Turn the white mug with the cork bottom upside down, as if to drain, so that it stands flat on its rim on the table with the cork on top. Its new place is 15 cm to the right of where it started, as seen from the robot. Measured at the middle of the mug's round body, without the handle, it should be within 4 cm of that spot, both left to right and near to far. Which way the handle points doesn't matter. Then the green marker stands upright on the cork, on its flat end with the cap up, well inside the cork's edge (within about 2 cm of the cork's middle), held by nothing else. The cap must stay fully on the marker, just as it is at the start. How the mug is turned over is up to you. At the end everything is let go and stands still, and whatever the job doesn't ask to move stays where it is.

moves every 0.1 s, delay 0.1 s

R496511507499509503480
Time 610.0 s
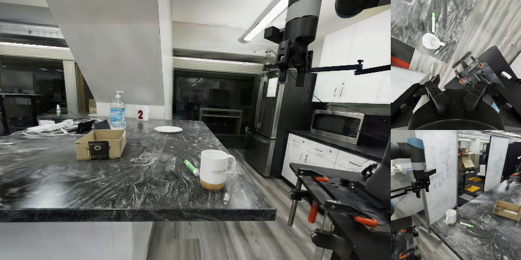C511 R568488368502600498584499555085

R491522513497518506480
R485538522494532511480
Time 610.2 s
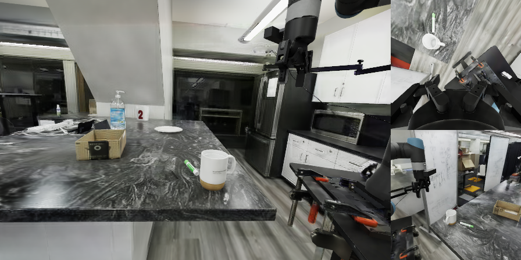C511 R568488368502600498585500553085

R480550528491543514490
R476560532487554516488
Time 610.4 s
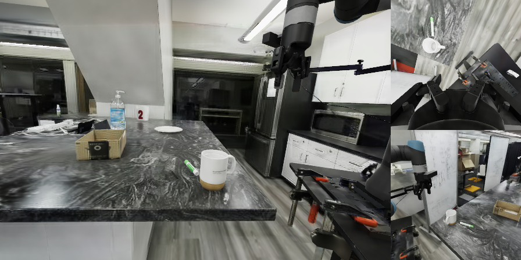C511 R566492371497600496590504543071

R473566534483561518500
R472567532477566517500
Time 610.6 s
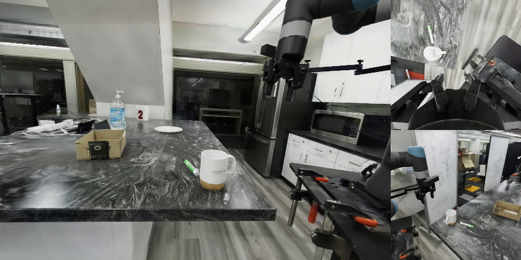C511 R563499375489599493597512523065

R471567529473568517500
R471563523468568516500
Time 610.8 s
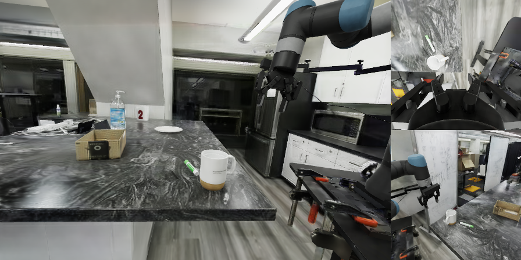C511 R559506379479597489598521495065

R471559518465567515500
R473553511462564513500
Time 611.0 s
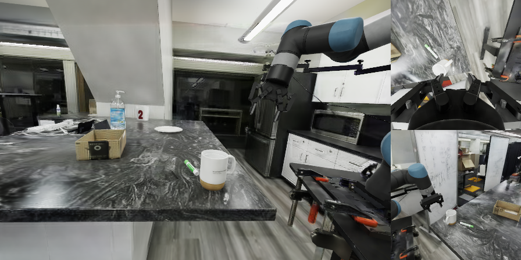C511 R555514382468594485590525465065

R474547506460561512500
R478539501462552510500
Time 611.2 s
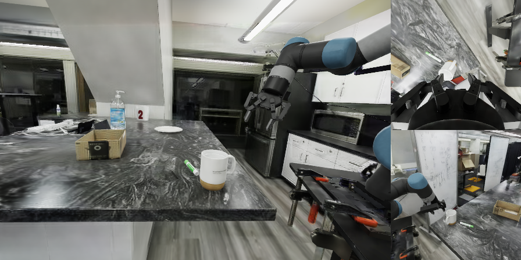C511 R552521384458589482575523438065

R481532498465545508500
R487522497474531506500
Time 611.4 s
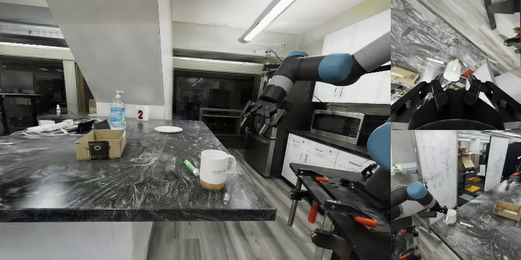C511 R549525385449583479557515419065

R492514497483519504500
R496508497490510502500
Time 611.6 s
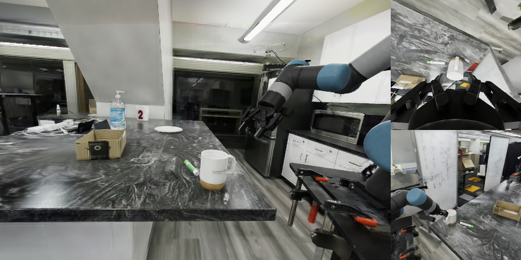C511 R547528384443579477544506410065

R499505497495505501500
R500504497497502500500
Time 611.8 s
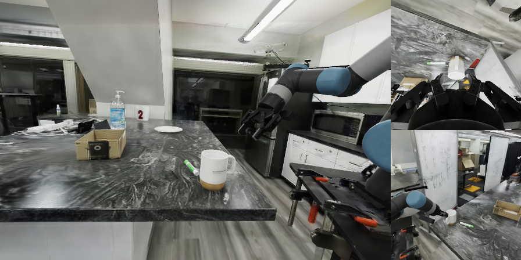C511 R546529384441577476539502408065

R501503498
R501503498
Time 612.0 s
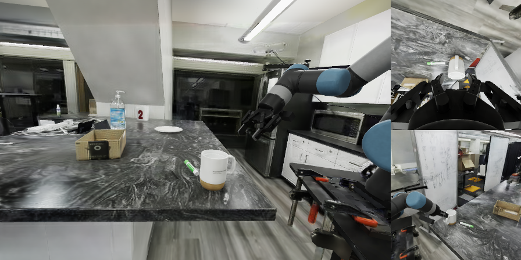C511 R546529384440577476538501408065

R501502499
hold
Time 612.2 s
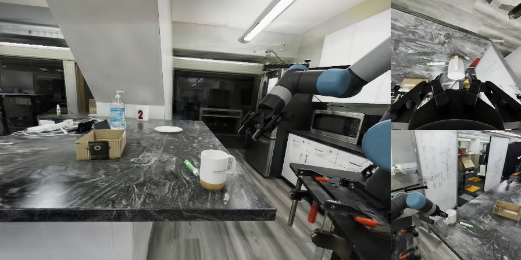C511 R546530384440577476538500408065

hold
hold
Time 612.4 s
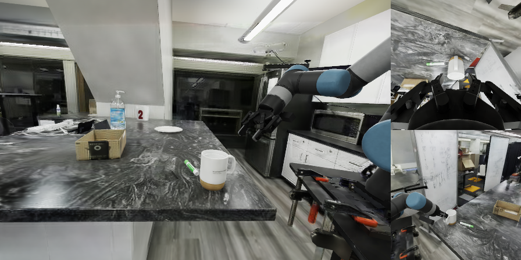C511 R546530384440577476538500408065

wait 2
R493509497500500500471
R486519494500500500471
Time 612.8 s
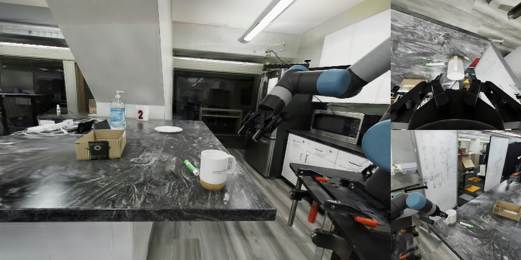C511 R546530384441577475538500408065

R478531490500501500471
R472539487
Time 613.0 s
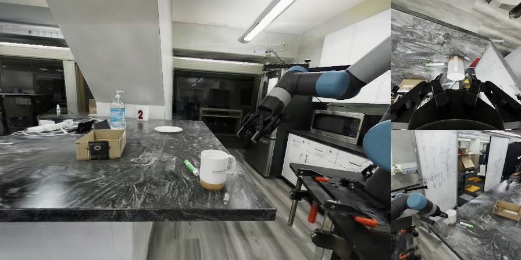C511 R545532383441577475538500408062

R471541486500501500478
R471540485500500500492
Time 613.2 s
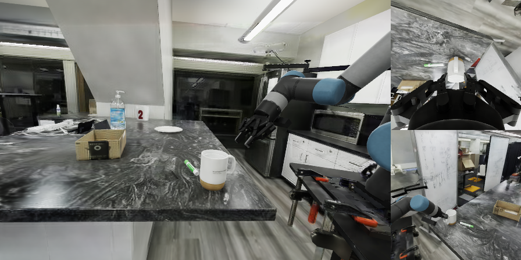C511 R542536382441577476538500407040

R475534487
R478529489
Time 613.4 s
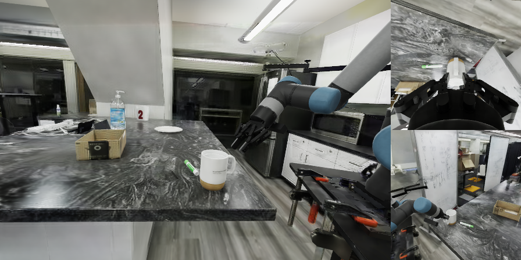C511 R538541380441577476538500407036

R485520492
R490512495
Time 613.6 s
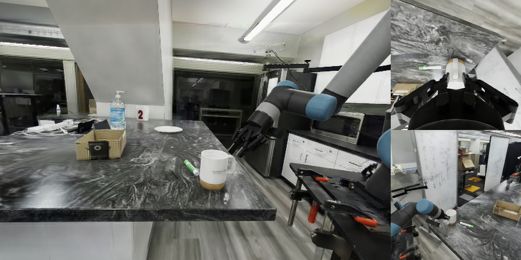C511 R536545379441577475538500407036

R494506498
R496503499
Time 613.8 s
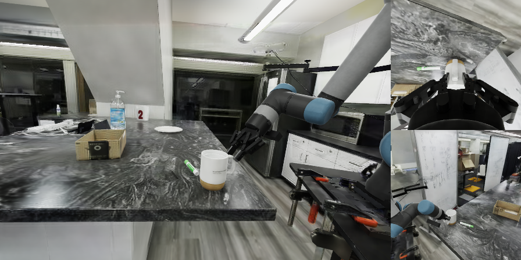C511 R534547378441577475538499407036

R497501500
R498500501
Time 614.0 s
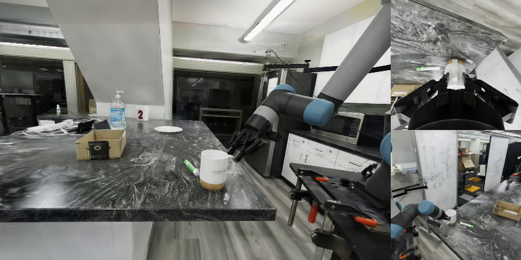C511 R534548378441577475538499407036

hold
hold
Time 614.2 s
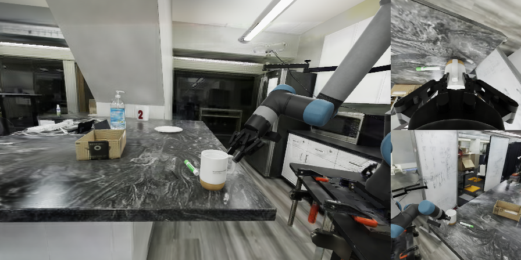C511 R534548378441577475538500407036

hold
hold
R500499500500500500464
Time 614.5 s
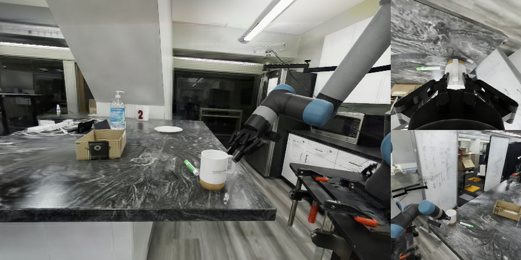C511 R534547378441577476538500407036

R500500499500500500464
R500499499500500500464
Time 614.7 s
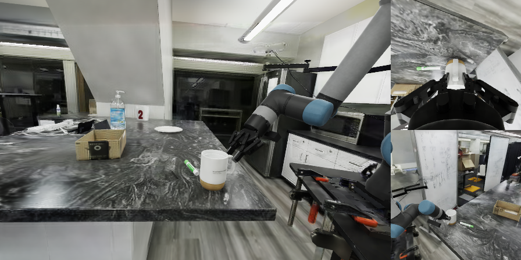C511 R534547378441577476538500407036

hold
R500499500500500500472
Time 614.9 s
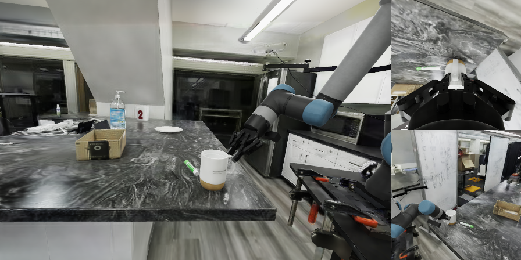C511 R534547378441577476538500407022

R501499500500500500484
R500492501501501498484
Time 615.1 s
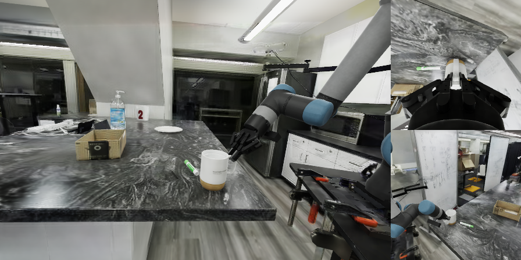C511 R534547378441577475538500407016

R500484502502501496484
R499475504504504490490
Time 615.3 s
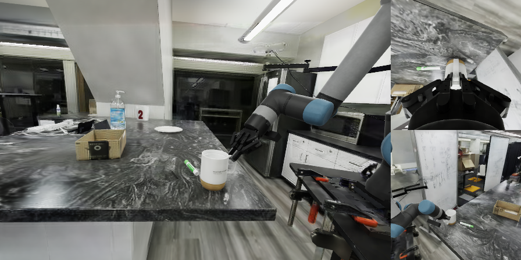C511 R534547378441577476538500407016

R498468507506505485490
R496465510508508478490
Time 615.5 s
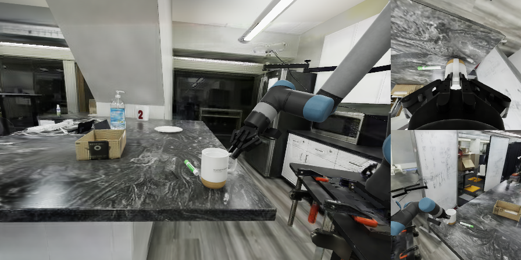C511 R534545378443579477537500407016

R494463512510510472490
R492465515511512467490
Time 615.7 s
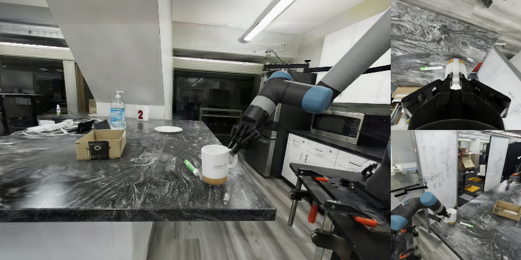C511 R533541379450584481534499406016

R490467517512513463490
R487471519512514460490
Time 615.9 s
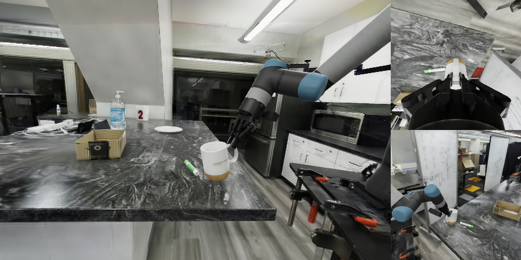C511 R532537381461591487529499404016

R485475521511514458490
R483481523510514456490
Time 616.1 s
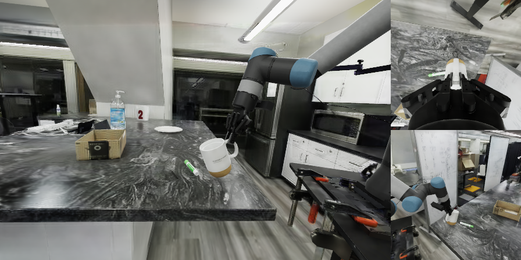C511 R531534383476597493524499403016

R481487524508514455490
R480494526507514455490
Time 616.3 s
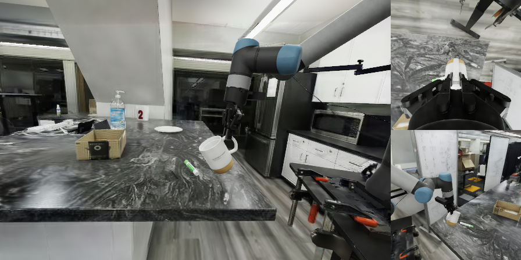C511 R529531386494600498517499402016

R479499527505514455490
R479506529504514455490
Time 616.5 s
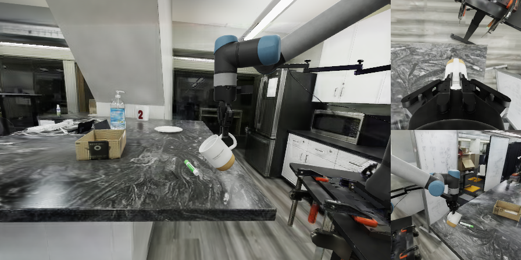C511 R527530389513599500511499401016

R479511530502514454490
R480518531501514456490
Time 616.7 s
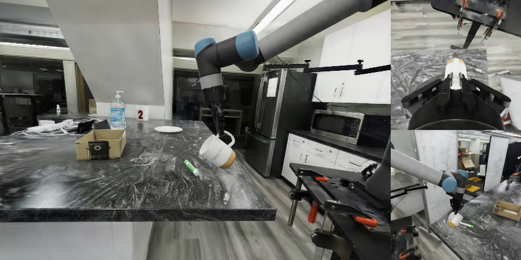C511 R524530392532595500505499400016

R481524531500513458490
R484529529499512462490
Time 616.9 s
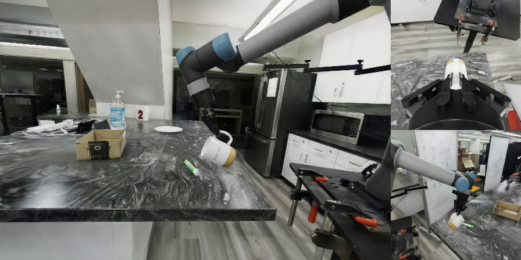C511 R522532396549587498498499400016

R487534527498511466490
R490535521498508474490
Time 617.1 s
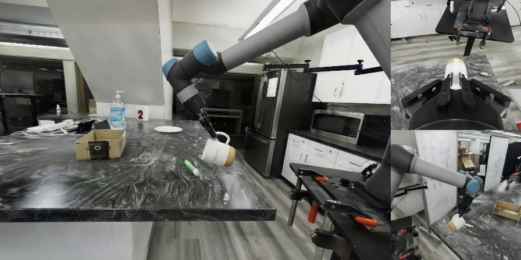C511 R519535400562578495493499400016

R493535516498506481490
R496527510499504488490
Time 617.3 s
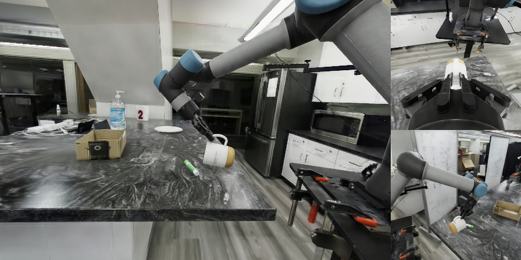C511 R518539402571570492489500401016

R498519506499502493490
R500512504499501496490
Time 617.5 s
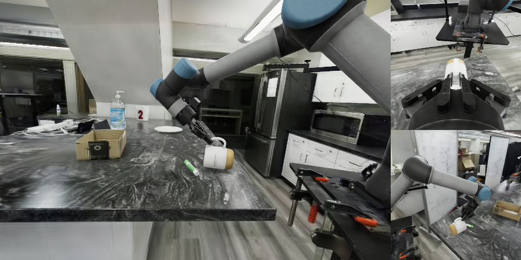C511 R517542404575566490487500401016

R500507503
R501505502
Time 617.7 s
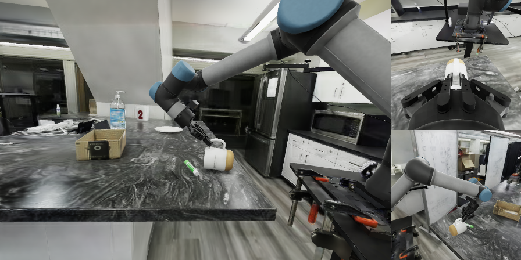C511 R517544404576565490487500401016

R501504502
R501503502
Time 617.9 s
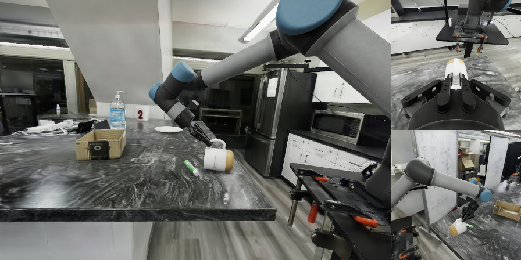C511 R517544404576564490487500401016

R501502501
hold
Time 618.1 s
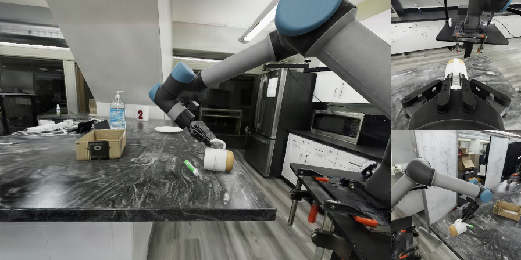C511 R517545404576564489487500401016

hold
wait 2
R500500500500500501514
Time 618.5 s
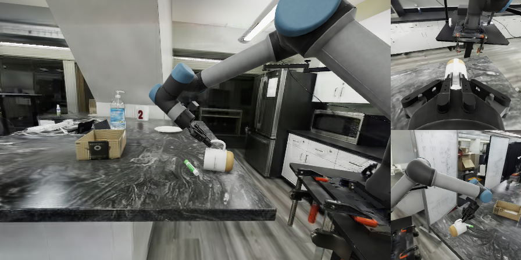C511 R517545405576564489487499401016

R500500500500500501513
R501496499501500505513
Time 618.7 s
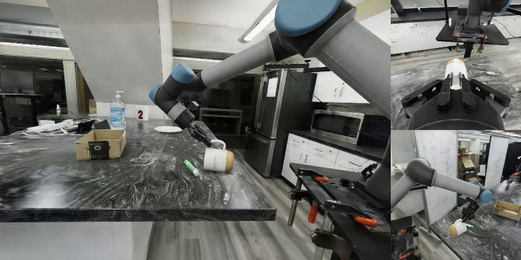C511 R517545405576564489487499401016

R503492499502500509513
R506491499503500516513
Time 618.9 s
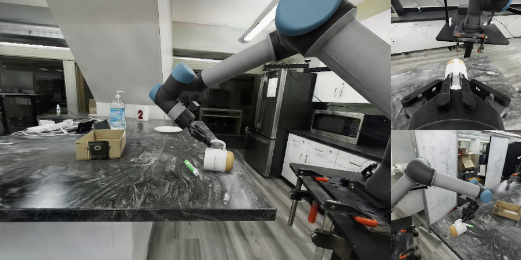C511 R517545405576565490487499401023

R508489498503500522500
R511490498504500529500
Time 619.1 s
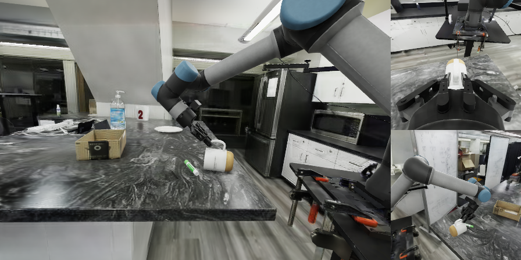C511 R518544405572569490487500401029

R513491497505500535500
R515493497505500540500
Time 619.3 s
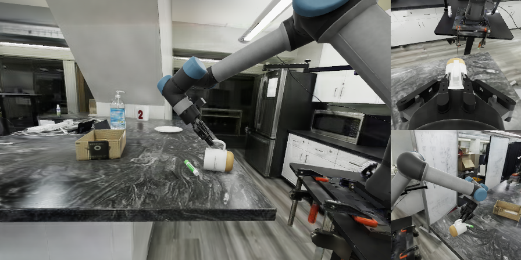C511 R519543404564576491487500401029

R517494496506500543500
R518495496506500545500
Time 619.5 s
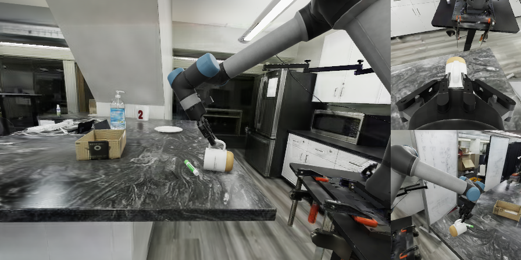C511 R521543404551586493487500401029

R518495496507500546500
R518497496507500547500
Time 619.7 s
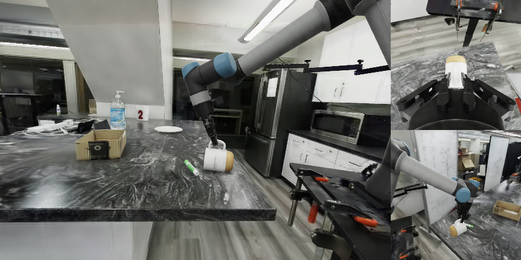C511 R523542404534594495487499401029

R518497496507499547500
R517499496507499544500
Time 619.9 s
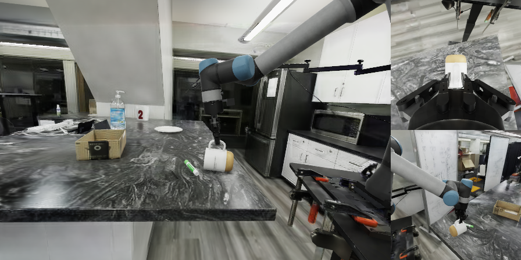C511 R525542404516599497487499401029

R516499496506499542500
R514501496506499537500
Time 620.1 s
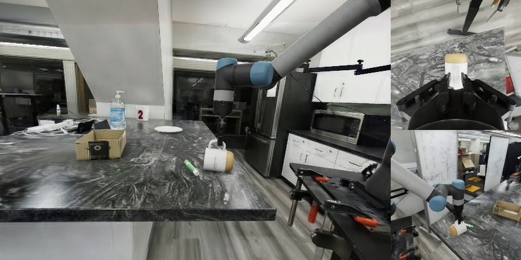C511 R527543404497600500487499401029

R513502496505500533500
R511504496504500526500
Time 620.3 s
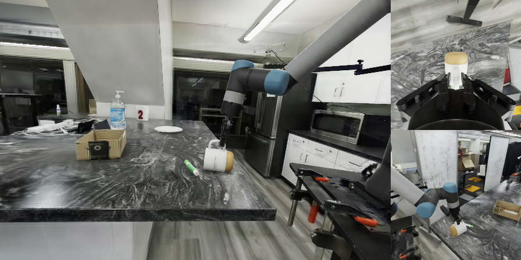C511 R529543403481598502487500401029

R509506497503500521500
R506505497502500514500
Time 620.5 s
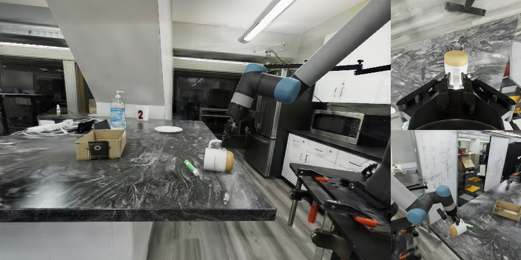C511 R530544403469595504487500401029

R503503498502500509500
R502501498501500505500
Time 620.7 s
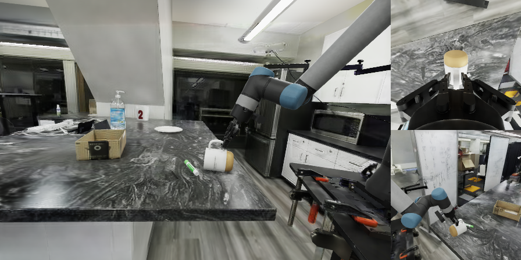C511 R531545403463593505487500401029

hold
hold
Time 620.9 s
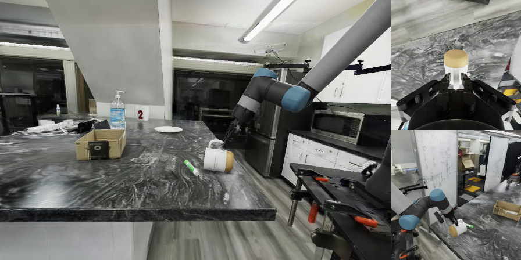C511 R531545403460592505487500401029

hold
hold
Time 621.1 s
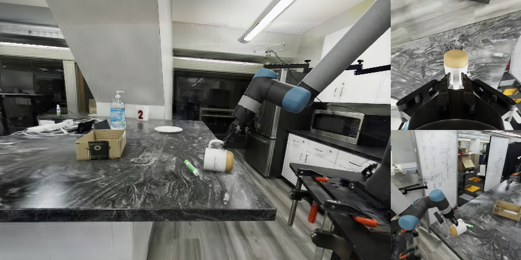C511 R532545403460591506487500401029

hold
R500499500500500500471
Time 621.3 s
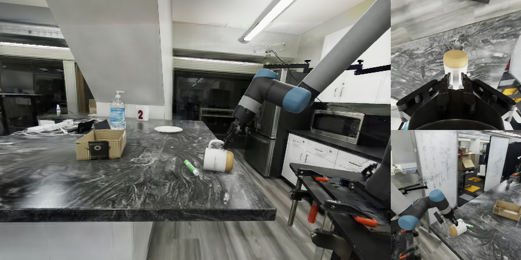C511 R532545402460591505487500401029

R499499500500500500471
R499499500500500500471
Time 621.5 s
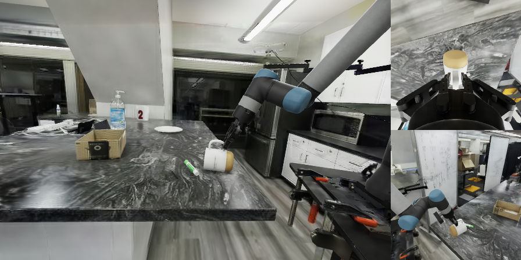C511 R532545402460591505487500401029

hold
R499499501500500500478
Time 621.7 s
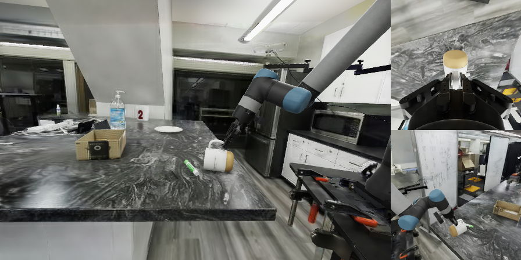C511 R532545402460591505487500401019

R500499501500500500483
R498490500500502497483
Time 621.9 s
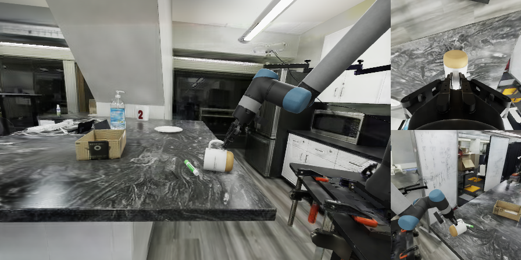C511 R532545402460591505487500401017

R497480500499504494483
R493474501498508487490
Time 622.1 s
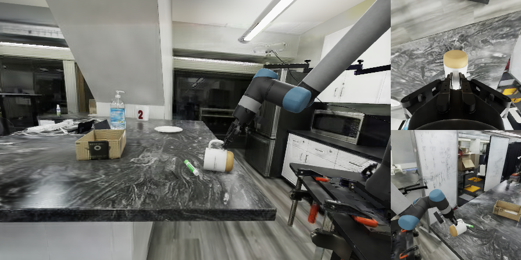C511 R532544402461592505487500401017

R490469502497513480490
R486471503494517473490
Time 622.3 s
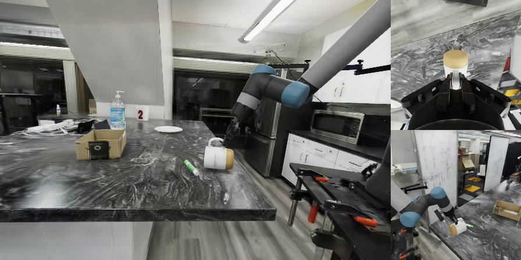C511 R531542402465593505484499401017

R484472505492521468490
R483477507489524465490
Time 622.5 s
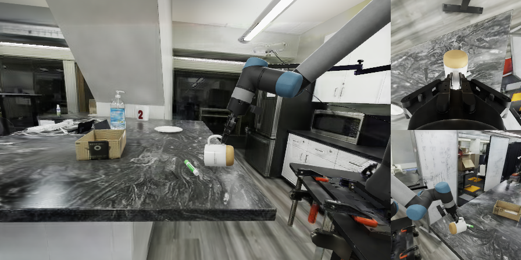C511 R529538403475597505477499403017

R483482509487525463490
R484489511485526463490
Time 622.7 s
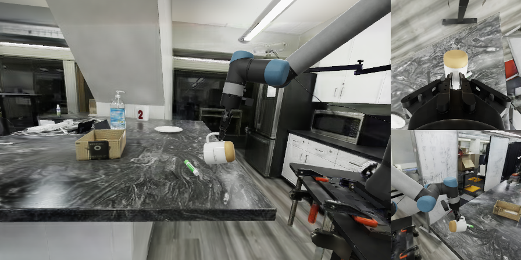C511 R527535404490599502468499405017

R485493513483526463490
R487499515480526464490
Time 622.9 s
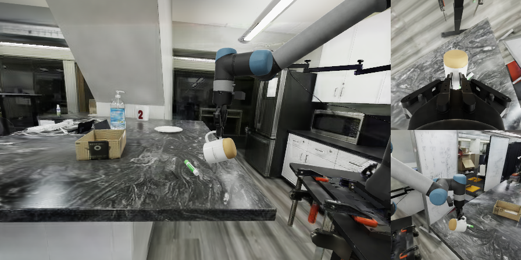C511 R525534405505600496457499410017

R488503517478526465490
R491508519476526467490
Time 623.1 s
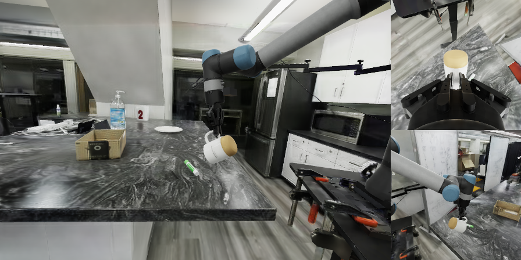C511 R523533407519597487447499415017

R493511520475526468490
R496515521473526470490
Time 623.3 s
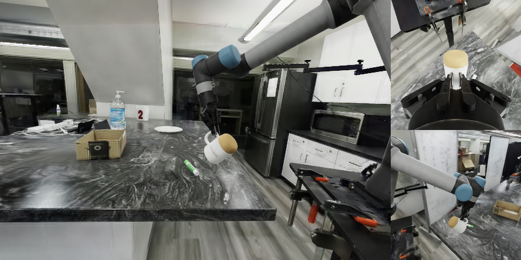C511 R522534409530592475438499421017

R498519522472526471490
R500523523470525474490
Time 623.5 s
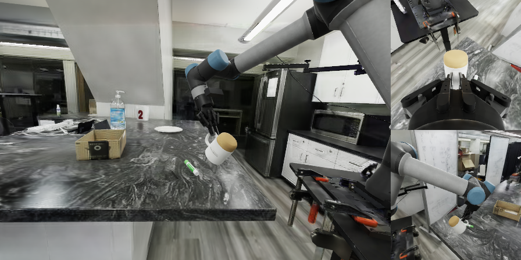C511 R521535411538584461430499429017

R501526523469525476490
R503529522470524479490
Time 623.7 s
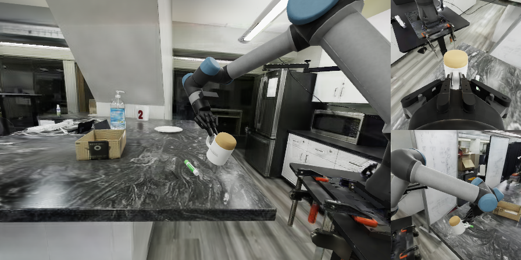C511 R521538414542574447423499437017

R504531521471522481490
R503533520474519484490
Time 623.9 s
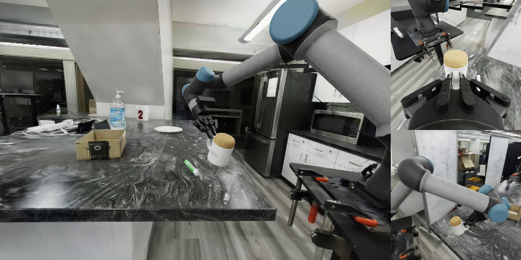C511 R521541417542562434417499445017

R503535519477517487490
R501534517483513491490
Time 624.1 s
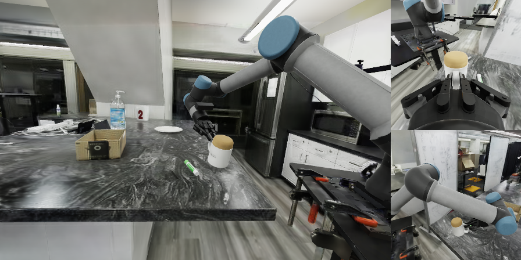C511 R522544419541552425412499452017

R500532515487509494490
R500524511492506496490
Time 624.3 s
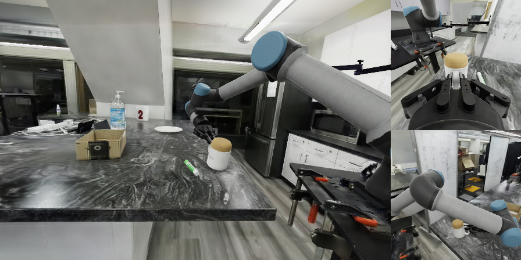C511 R522548421538544418409500458017

R500517507495503498490
R500511504497502499490
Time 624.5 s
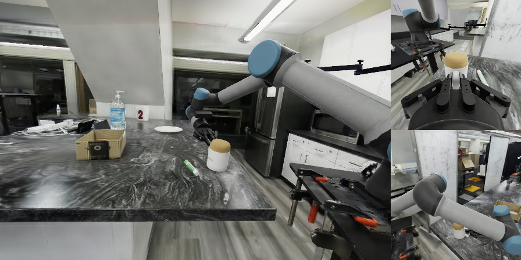C511 R522551423536540416408500460017

R501508502
R501506501
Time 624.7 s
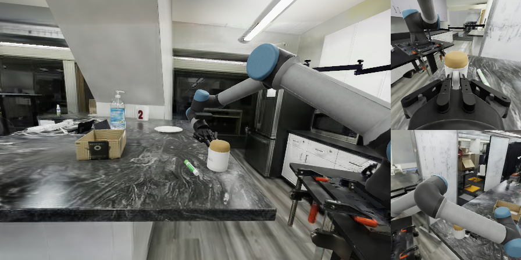C511 R522552423536539415408500461017

R501505501
R501504500
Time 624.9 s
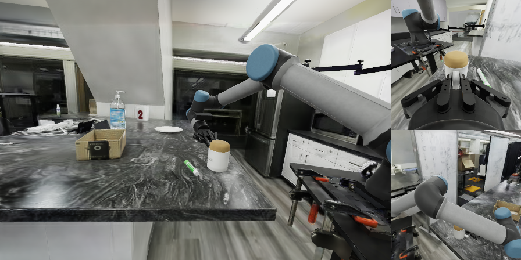C511 R522553423536538415408499461017

R500503500
hold
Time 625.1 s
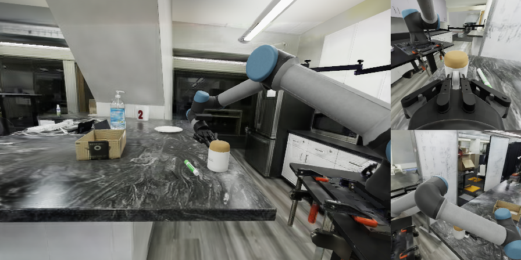C511 R522553423535538414408499461017

hold
hold
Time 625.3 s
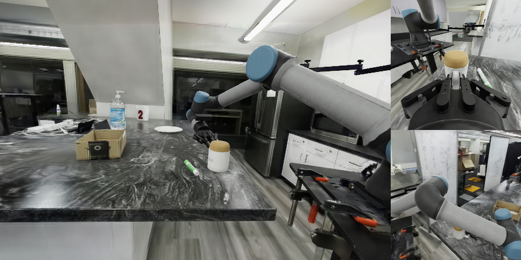C511 R522553423535538414408499462017

hold
R500500500501500500533
R500500500501500500533
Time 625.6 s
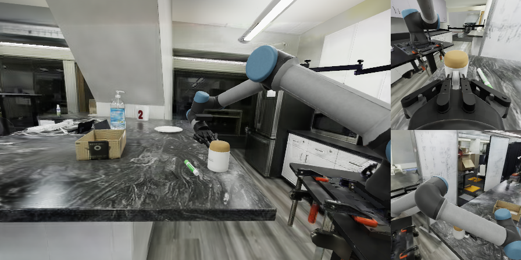C511 R522553423535538414408499462017

R497491506501500500533
R494481512501500500533
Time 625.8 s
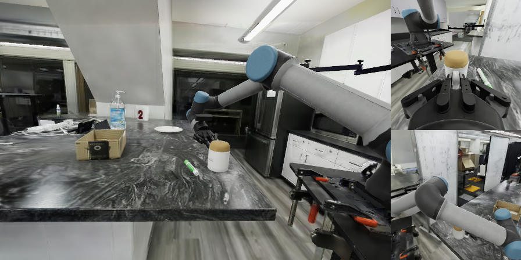C511 R522553424535538414408499462018

R483467515507499503531
R474455516513499505516
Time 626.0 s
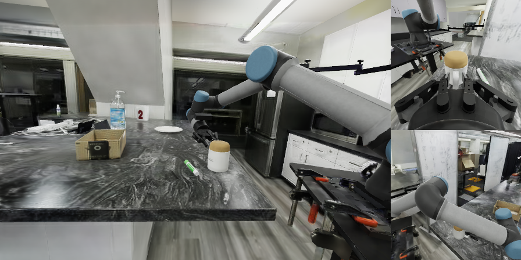C511 R521552425535538415408499462041

R455457500524499510500
R438460484533498514500
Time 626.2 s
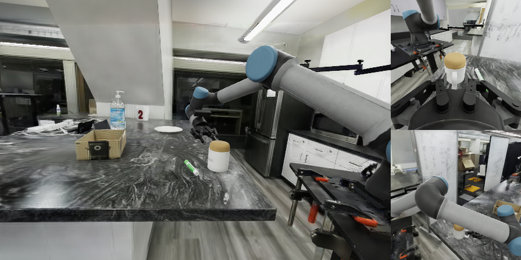C511 R519548427535542416408499461050

R430482466537498516500
R427502452538498516500
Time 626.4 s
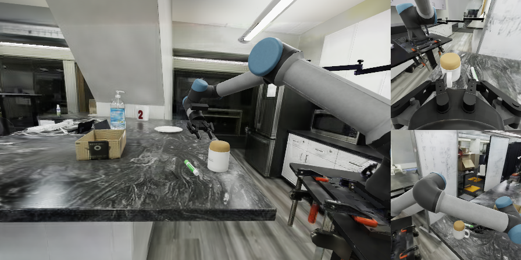C511 R512544426533554422408500461050

R442521452531498514500
R458534457525499511500
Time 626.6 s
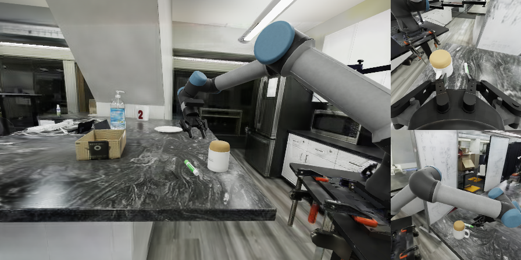C511 R503544421530567432408500460050

R474529469517499508500
R486519480510499505500
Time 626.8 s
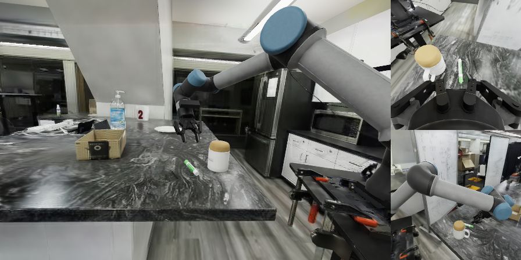C511 R498548415526576441409500459050

R493509488506499503500
R497502493503500501500
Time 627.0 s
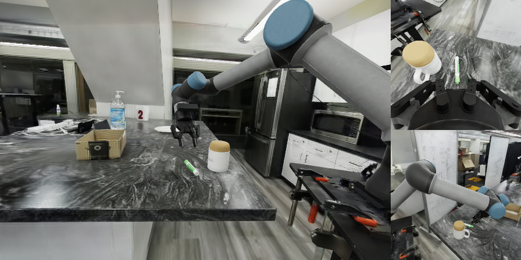C511 R495552413525579444409500459050

R499498496
R500496497
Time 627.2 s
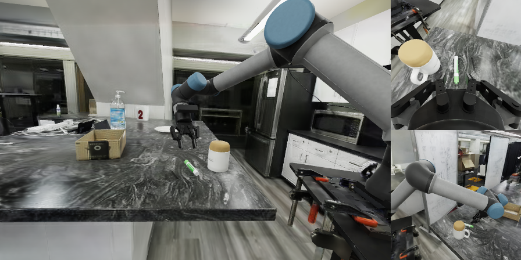C511 R495553412524580445409500459050

R500495498
R500496499
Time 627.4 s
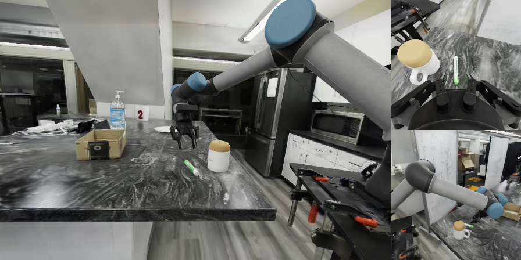C511 R495552412524580446409500459050

R500497500
hold
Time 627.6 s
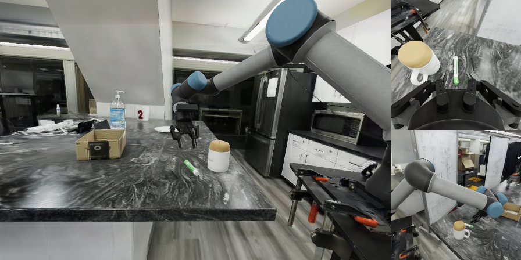C511 R495552411524581446409500459050

hold
hold
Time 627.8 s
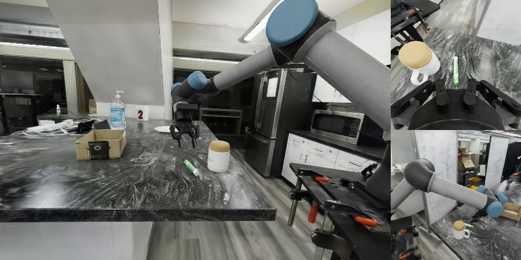C511 R495551411524581446409500459050

hold
R501512497500499500487
R503523492500499500487
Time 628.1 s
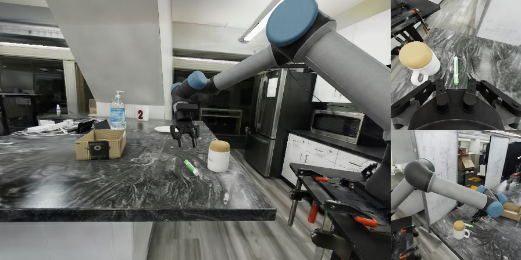C511 R495551411524581446409500459050

R505533487500499500487
R508541482
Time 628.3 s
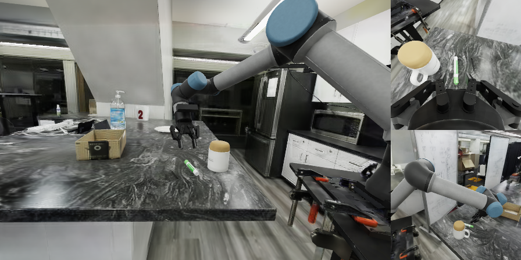C511 R495553411524581446409500459047

R509541481500499500494
R509540480
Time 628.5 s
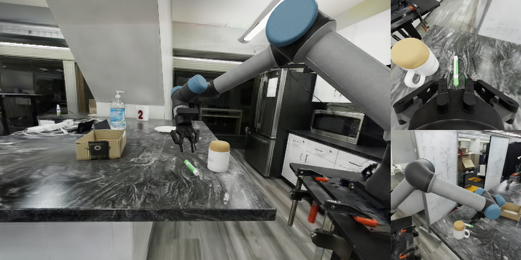C511 R496557409524581447409500458037

R508534482
R507529484
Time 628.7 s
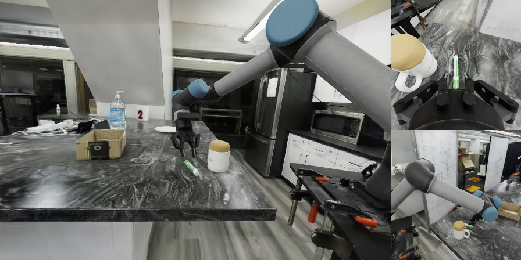C511 R497561407524581447409500458037

R505521488
R504515492
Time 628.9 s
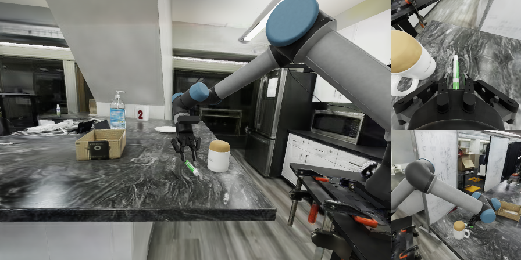C511 R498564405524581447409500458037

R503510495
R502508496
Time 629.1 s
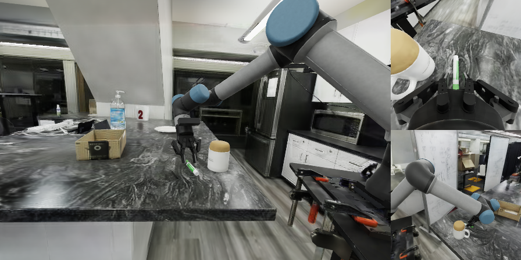C511 R498566404524581447409500458037

R501506497
R501504498
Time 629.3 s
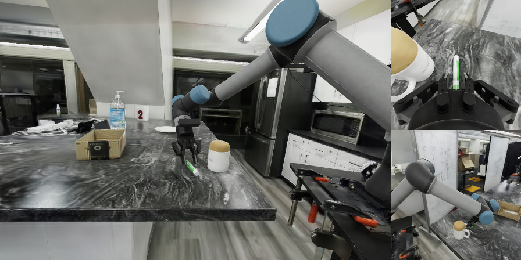C511 R498567404525581447409500458037

hold
hold
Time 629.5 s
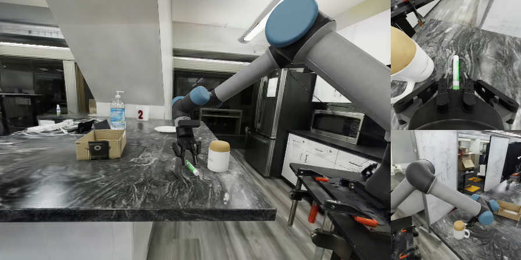C511 R499568403525581447409500458037

hold
R499498501
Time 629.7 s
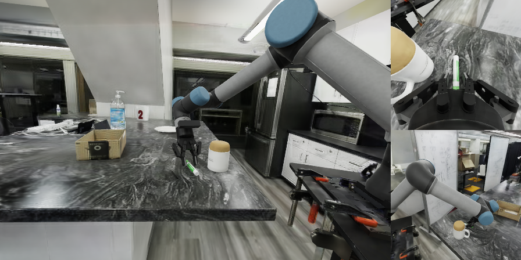C511 R499568403525581447409500458037

R499498501
R499498501
R499498501
R499499501
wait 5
R500500500500500500463
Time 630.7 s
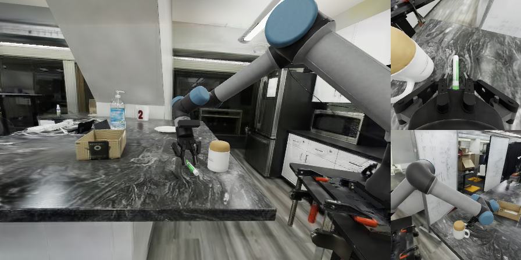C511 R498567403525581447409500458037

R500500500500500500463
R500500500500500500463
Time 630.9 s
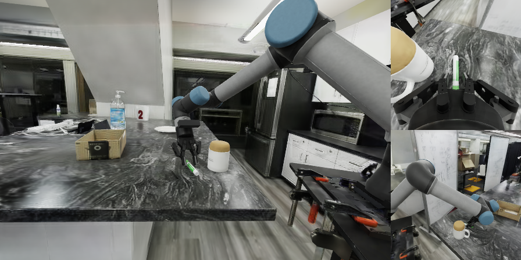C511 R498567403525581447409500458037

R500499500
R500499500500500500471
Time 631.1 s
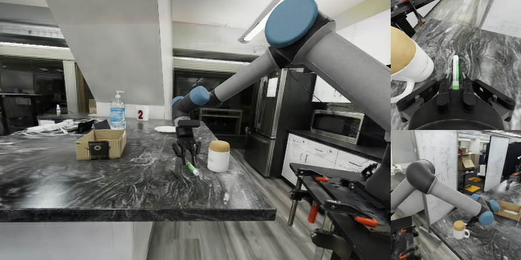C511 R498567403525581447409500458023

R500499500500500500484
R501486500500500500484
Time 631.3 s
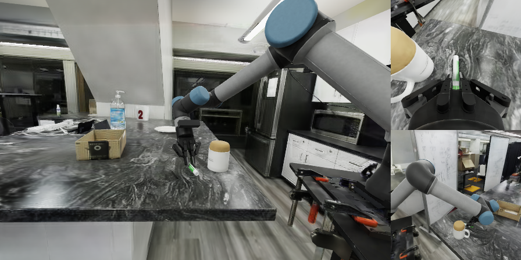C511 R498567403525581447409500458016

R501473500500500500484
R503451501504503495490
R505433502507506491490
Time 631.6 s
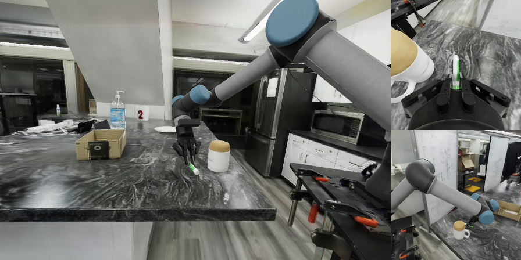C511 R499565403525581447409500458016

R510416502515511483490
R515405503521515478490
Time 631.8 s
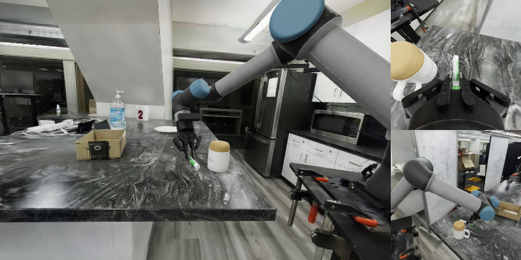C511 R499558403527581448409504460016

R522401503530521471490
R528400504538526467490
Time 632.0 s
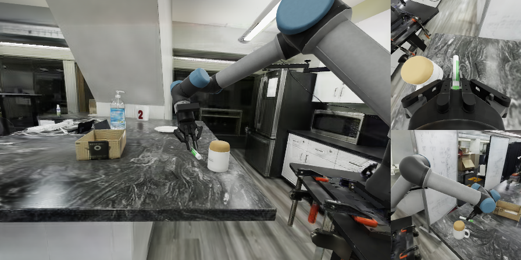C511 R501548404531582452407516466016

R532410504545530466490
R534419505550532466490
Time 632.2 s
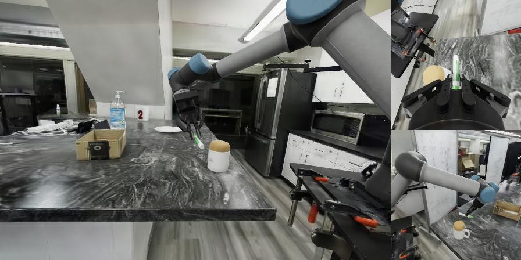C511 R504536404539584461408533479016

R535433505555533469490
R535445505558533472490
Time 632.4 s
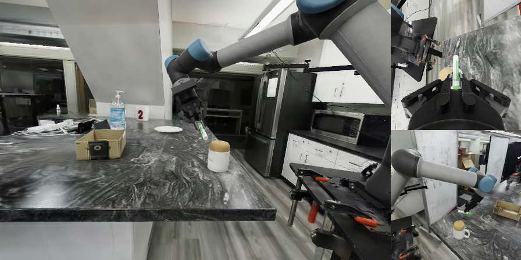C511 R508527405547584472413549499016

R535458505561532476490
R534469505563531480490
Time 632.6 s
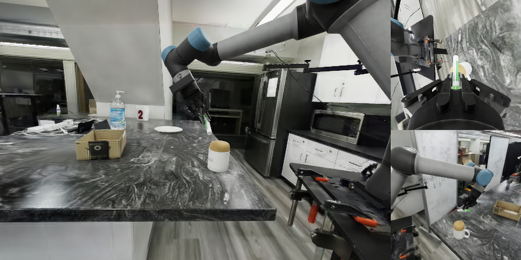C511 R512520405555582485421557523016

R533482505564529485490
R532491505566528488490
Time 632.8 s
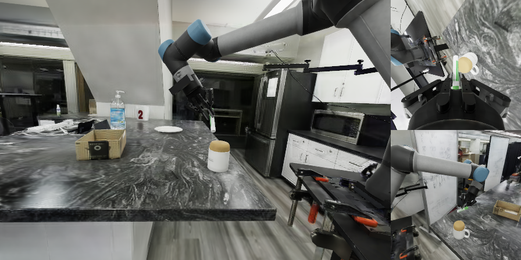C511 R516516406562579499431555548016

R529503504564524493490
R526511504561521496490
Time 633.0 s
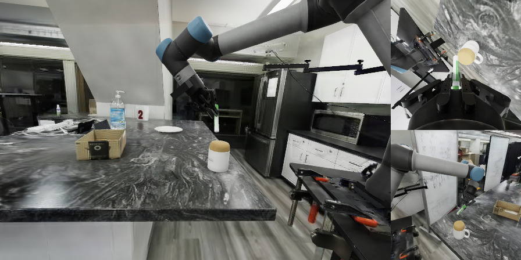C511 R520515407567573512441543569016

R521520503549516499490
R516526502538511500490
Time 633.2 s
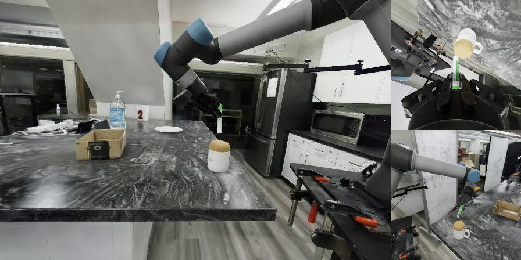C511 R523516407571566524449525583016

R511522501525507501490
R507516500515504501490
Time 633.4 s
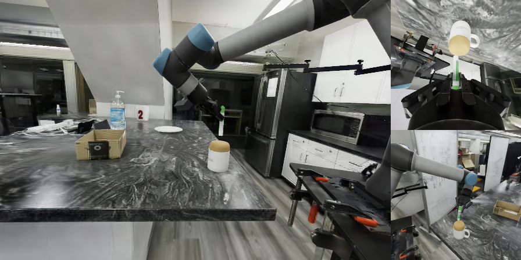C511 R525519407572562531454509588016

R504510500508502500490
R502506500503501500490
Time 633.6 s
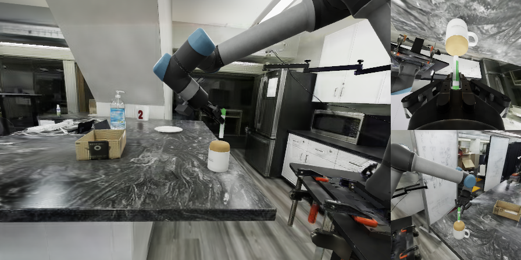C511 R526521407573560534456502590016

R502504500
R501503500
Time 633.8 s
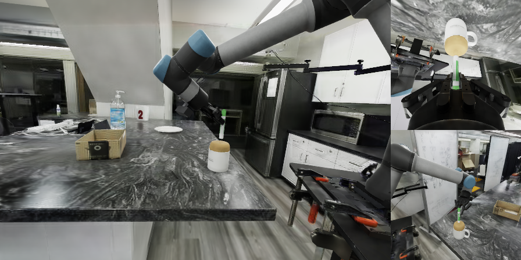C511 R527522408573559535456501590016

R501502499
hold
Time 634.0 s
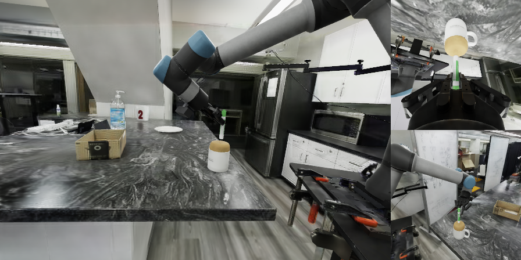C511 R527522407573559535456500590016

hold
hold
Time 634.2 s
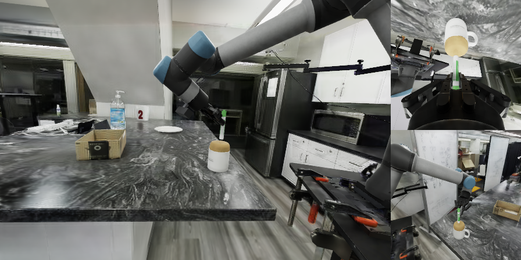C511 R527522407573559535456501590016

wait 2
R499504501
R498509502
R498511502
R498512502
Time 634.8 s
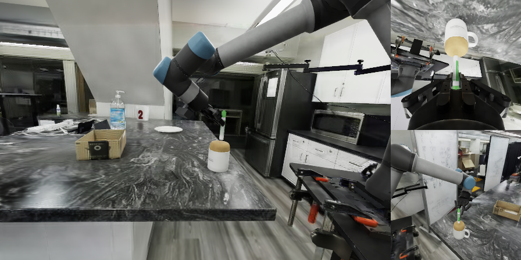C511 R527523407573559535456501590016

R499509501
R500506501
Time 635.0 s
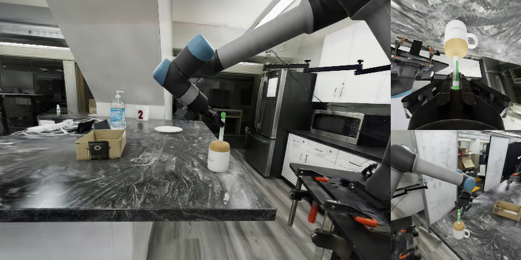C511 R526525408573559535456501590016

R500503501
hold
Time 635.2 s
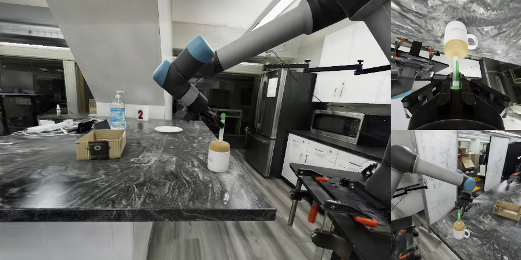C511 R526525408573559535456501590016

hold
hold
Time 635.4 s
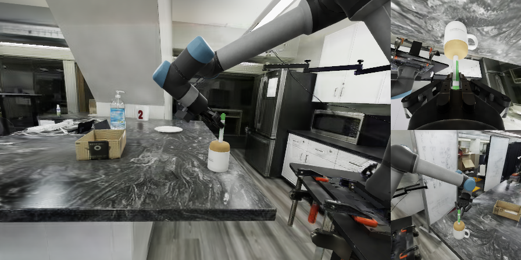C511 R526526408573559535456501590016

R500500501500500500540
R500500501500500500540
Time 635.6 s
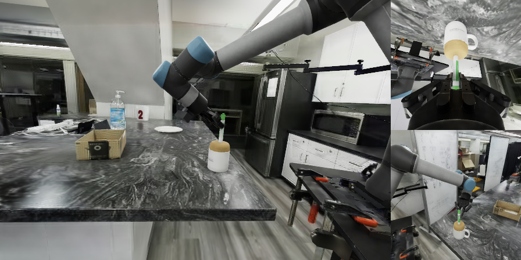C511 R526526408573559535456501590016

R500500501500500500540
R500500500501500500540
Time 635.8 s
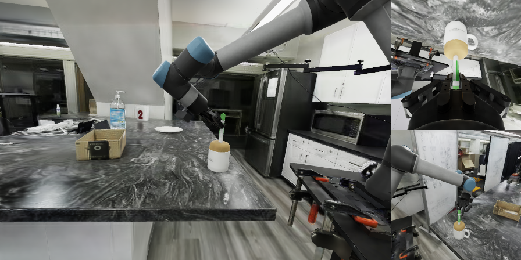C511 R526526408573559535456501590018

R496496498501500500540
R492492496501500500526
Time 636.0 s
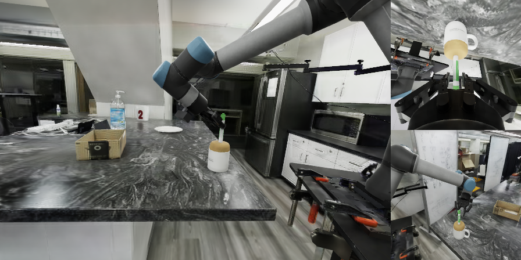C511 R526526408573559535456501590041

R485485493500500500513
R480480490
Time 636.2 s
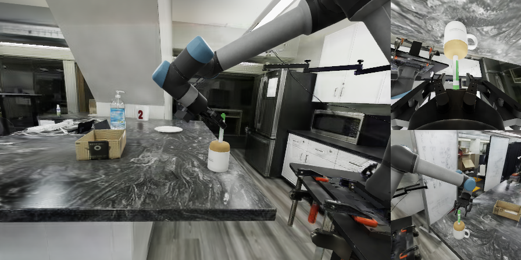C511 R526525408573559535456501590057

R474474487
R470470485
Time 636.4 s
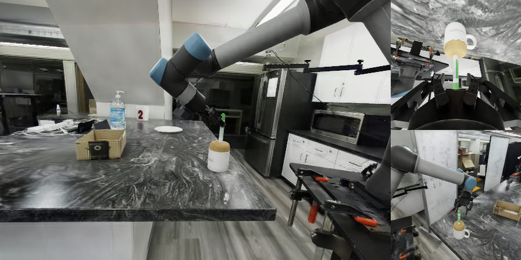C511 R524523407573559535456501590060

R469469484
R469469484
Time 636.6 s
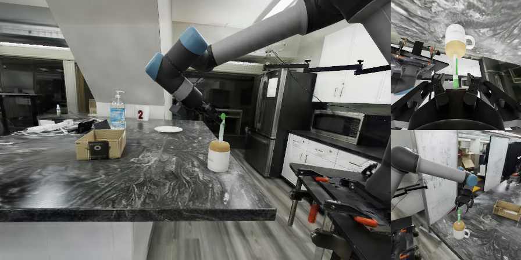C511 R520520405573559535456501590060

R477477487
R484484491
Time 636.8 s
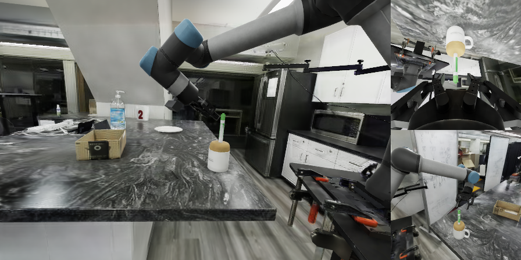C511 R517516404573559535456501590060

R491491494
R495495496
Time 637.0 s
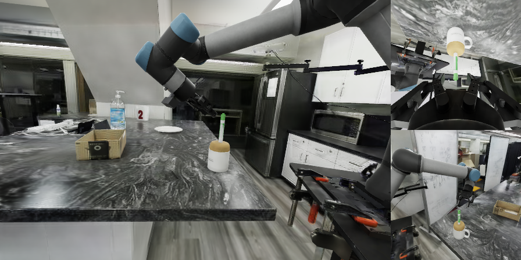C511 R515514402573559535456501590060

R497497497
R498498498
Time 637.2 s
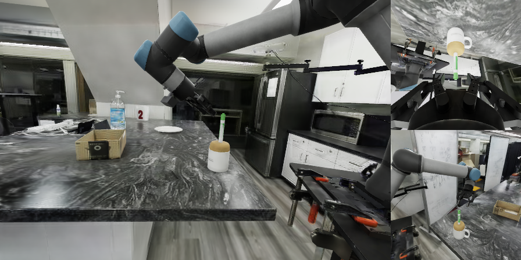C511 R514513402573559535456501590060

R499498498
R499499499
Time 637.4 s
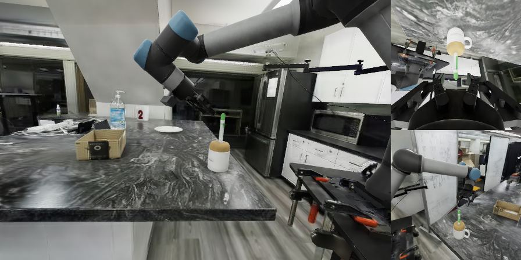C511 R514513402573559535456501590060

hold
hold
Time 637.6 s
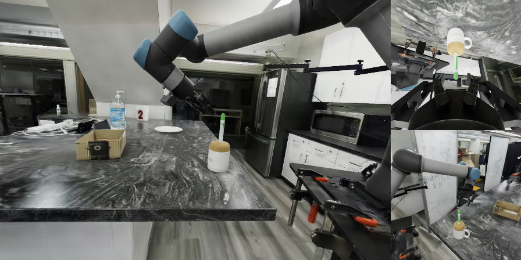C511 R514513402573559535456501590060

hold
hold
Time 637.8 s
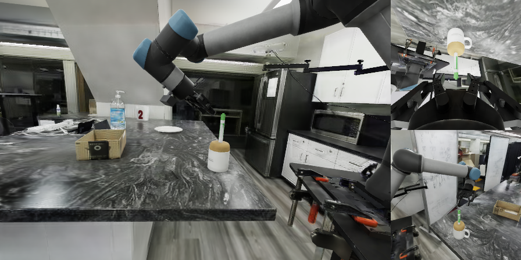C511 R514513402573559535456501590060

hold
hold
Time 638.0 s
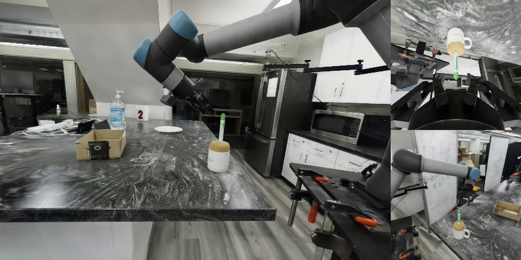C511 R513513402573559535456501590060

hold
hold
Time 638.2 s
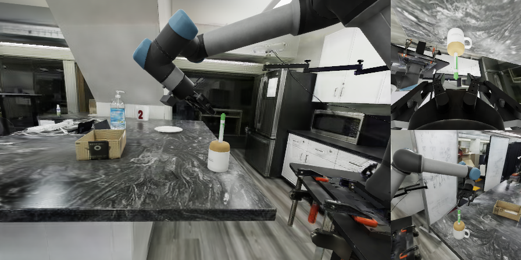C511 R513513402573559535456501590060

hold
hold
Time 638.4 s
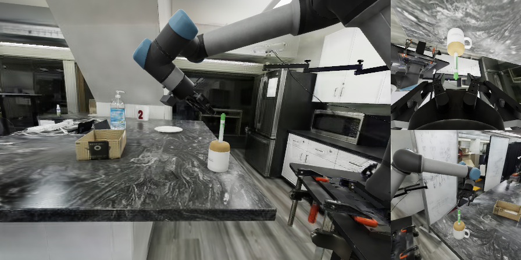C511 R513513402573559535456501590060

hold
hold
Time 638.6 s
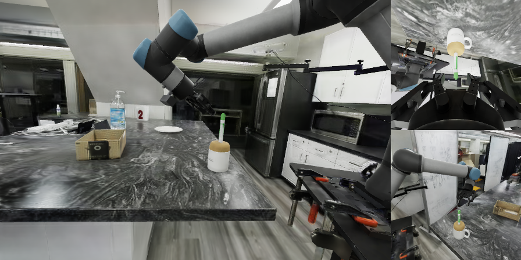C511 R513513402573559535456501590060

done
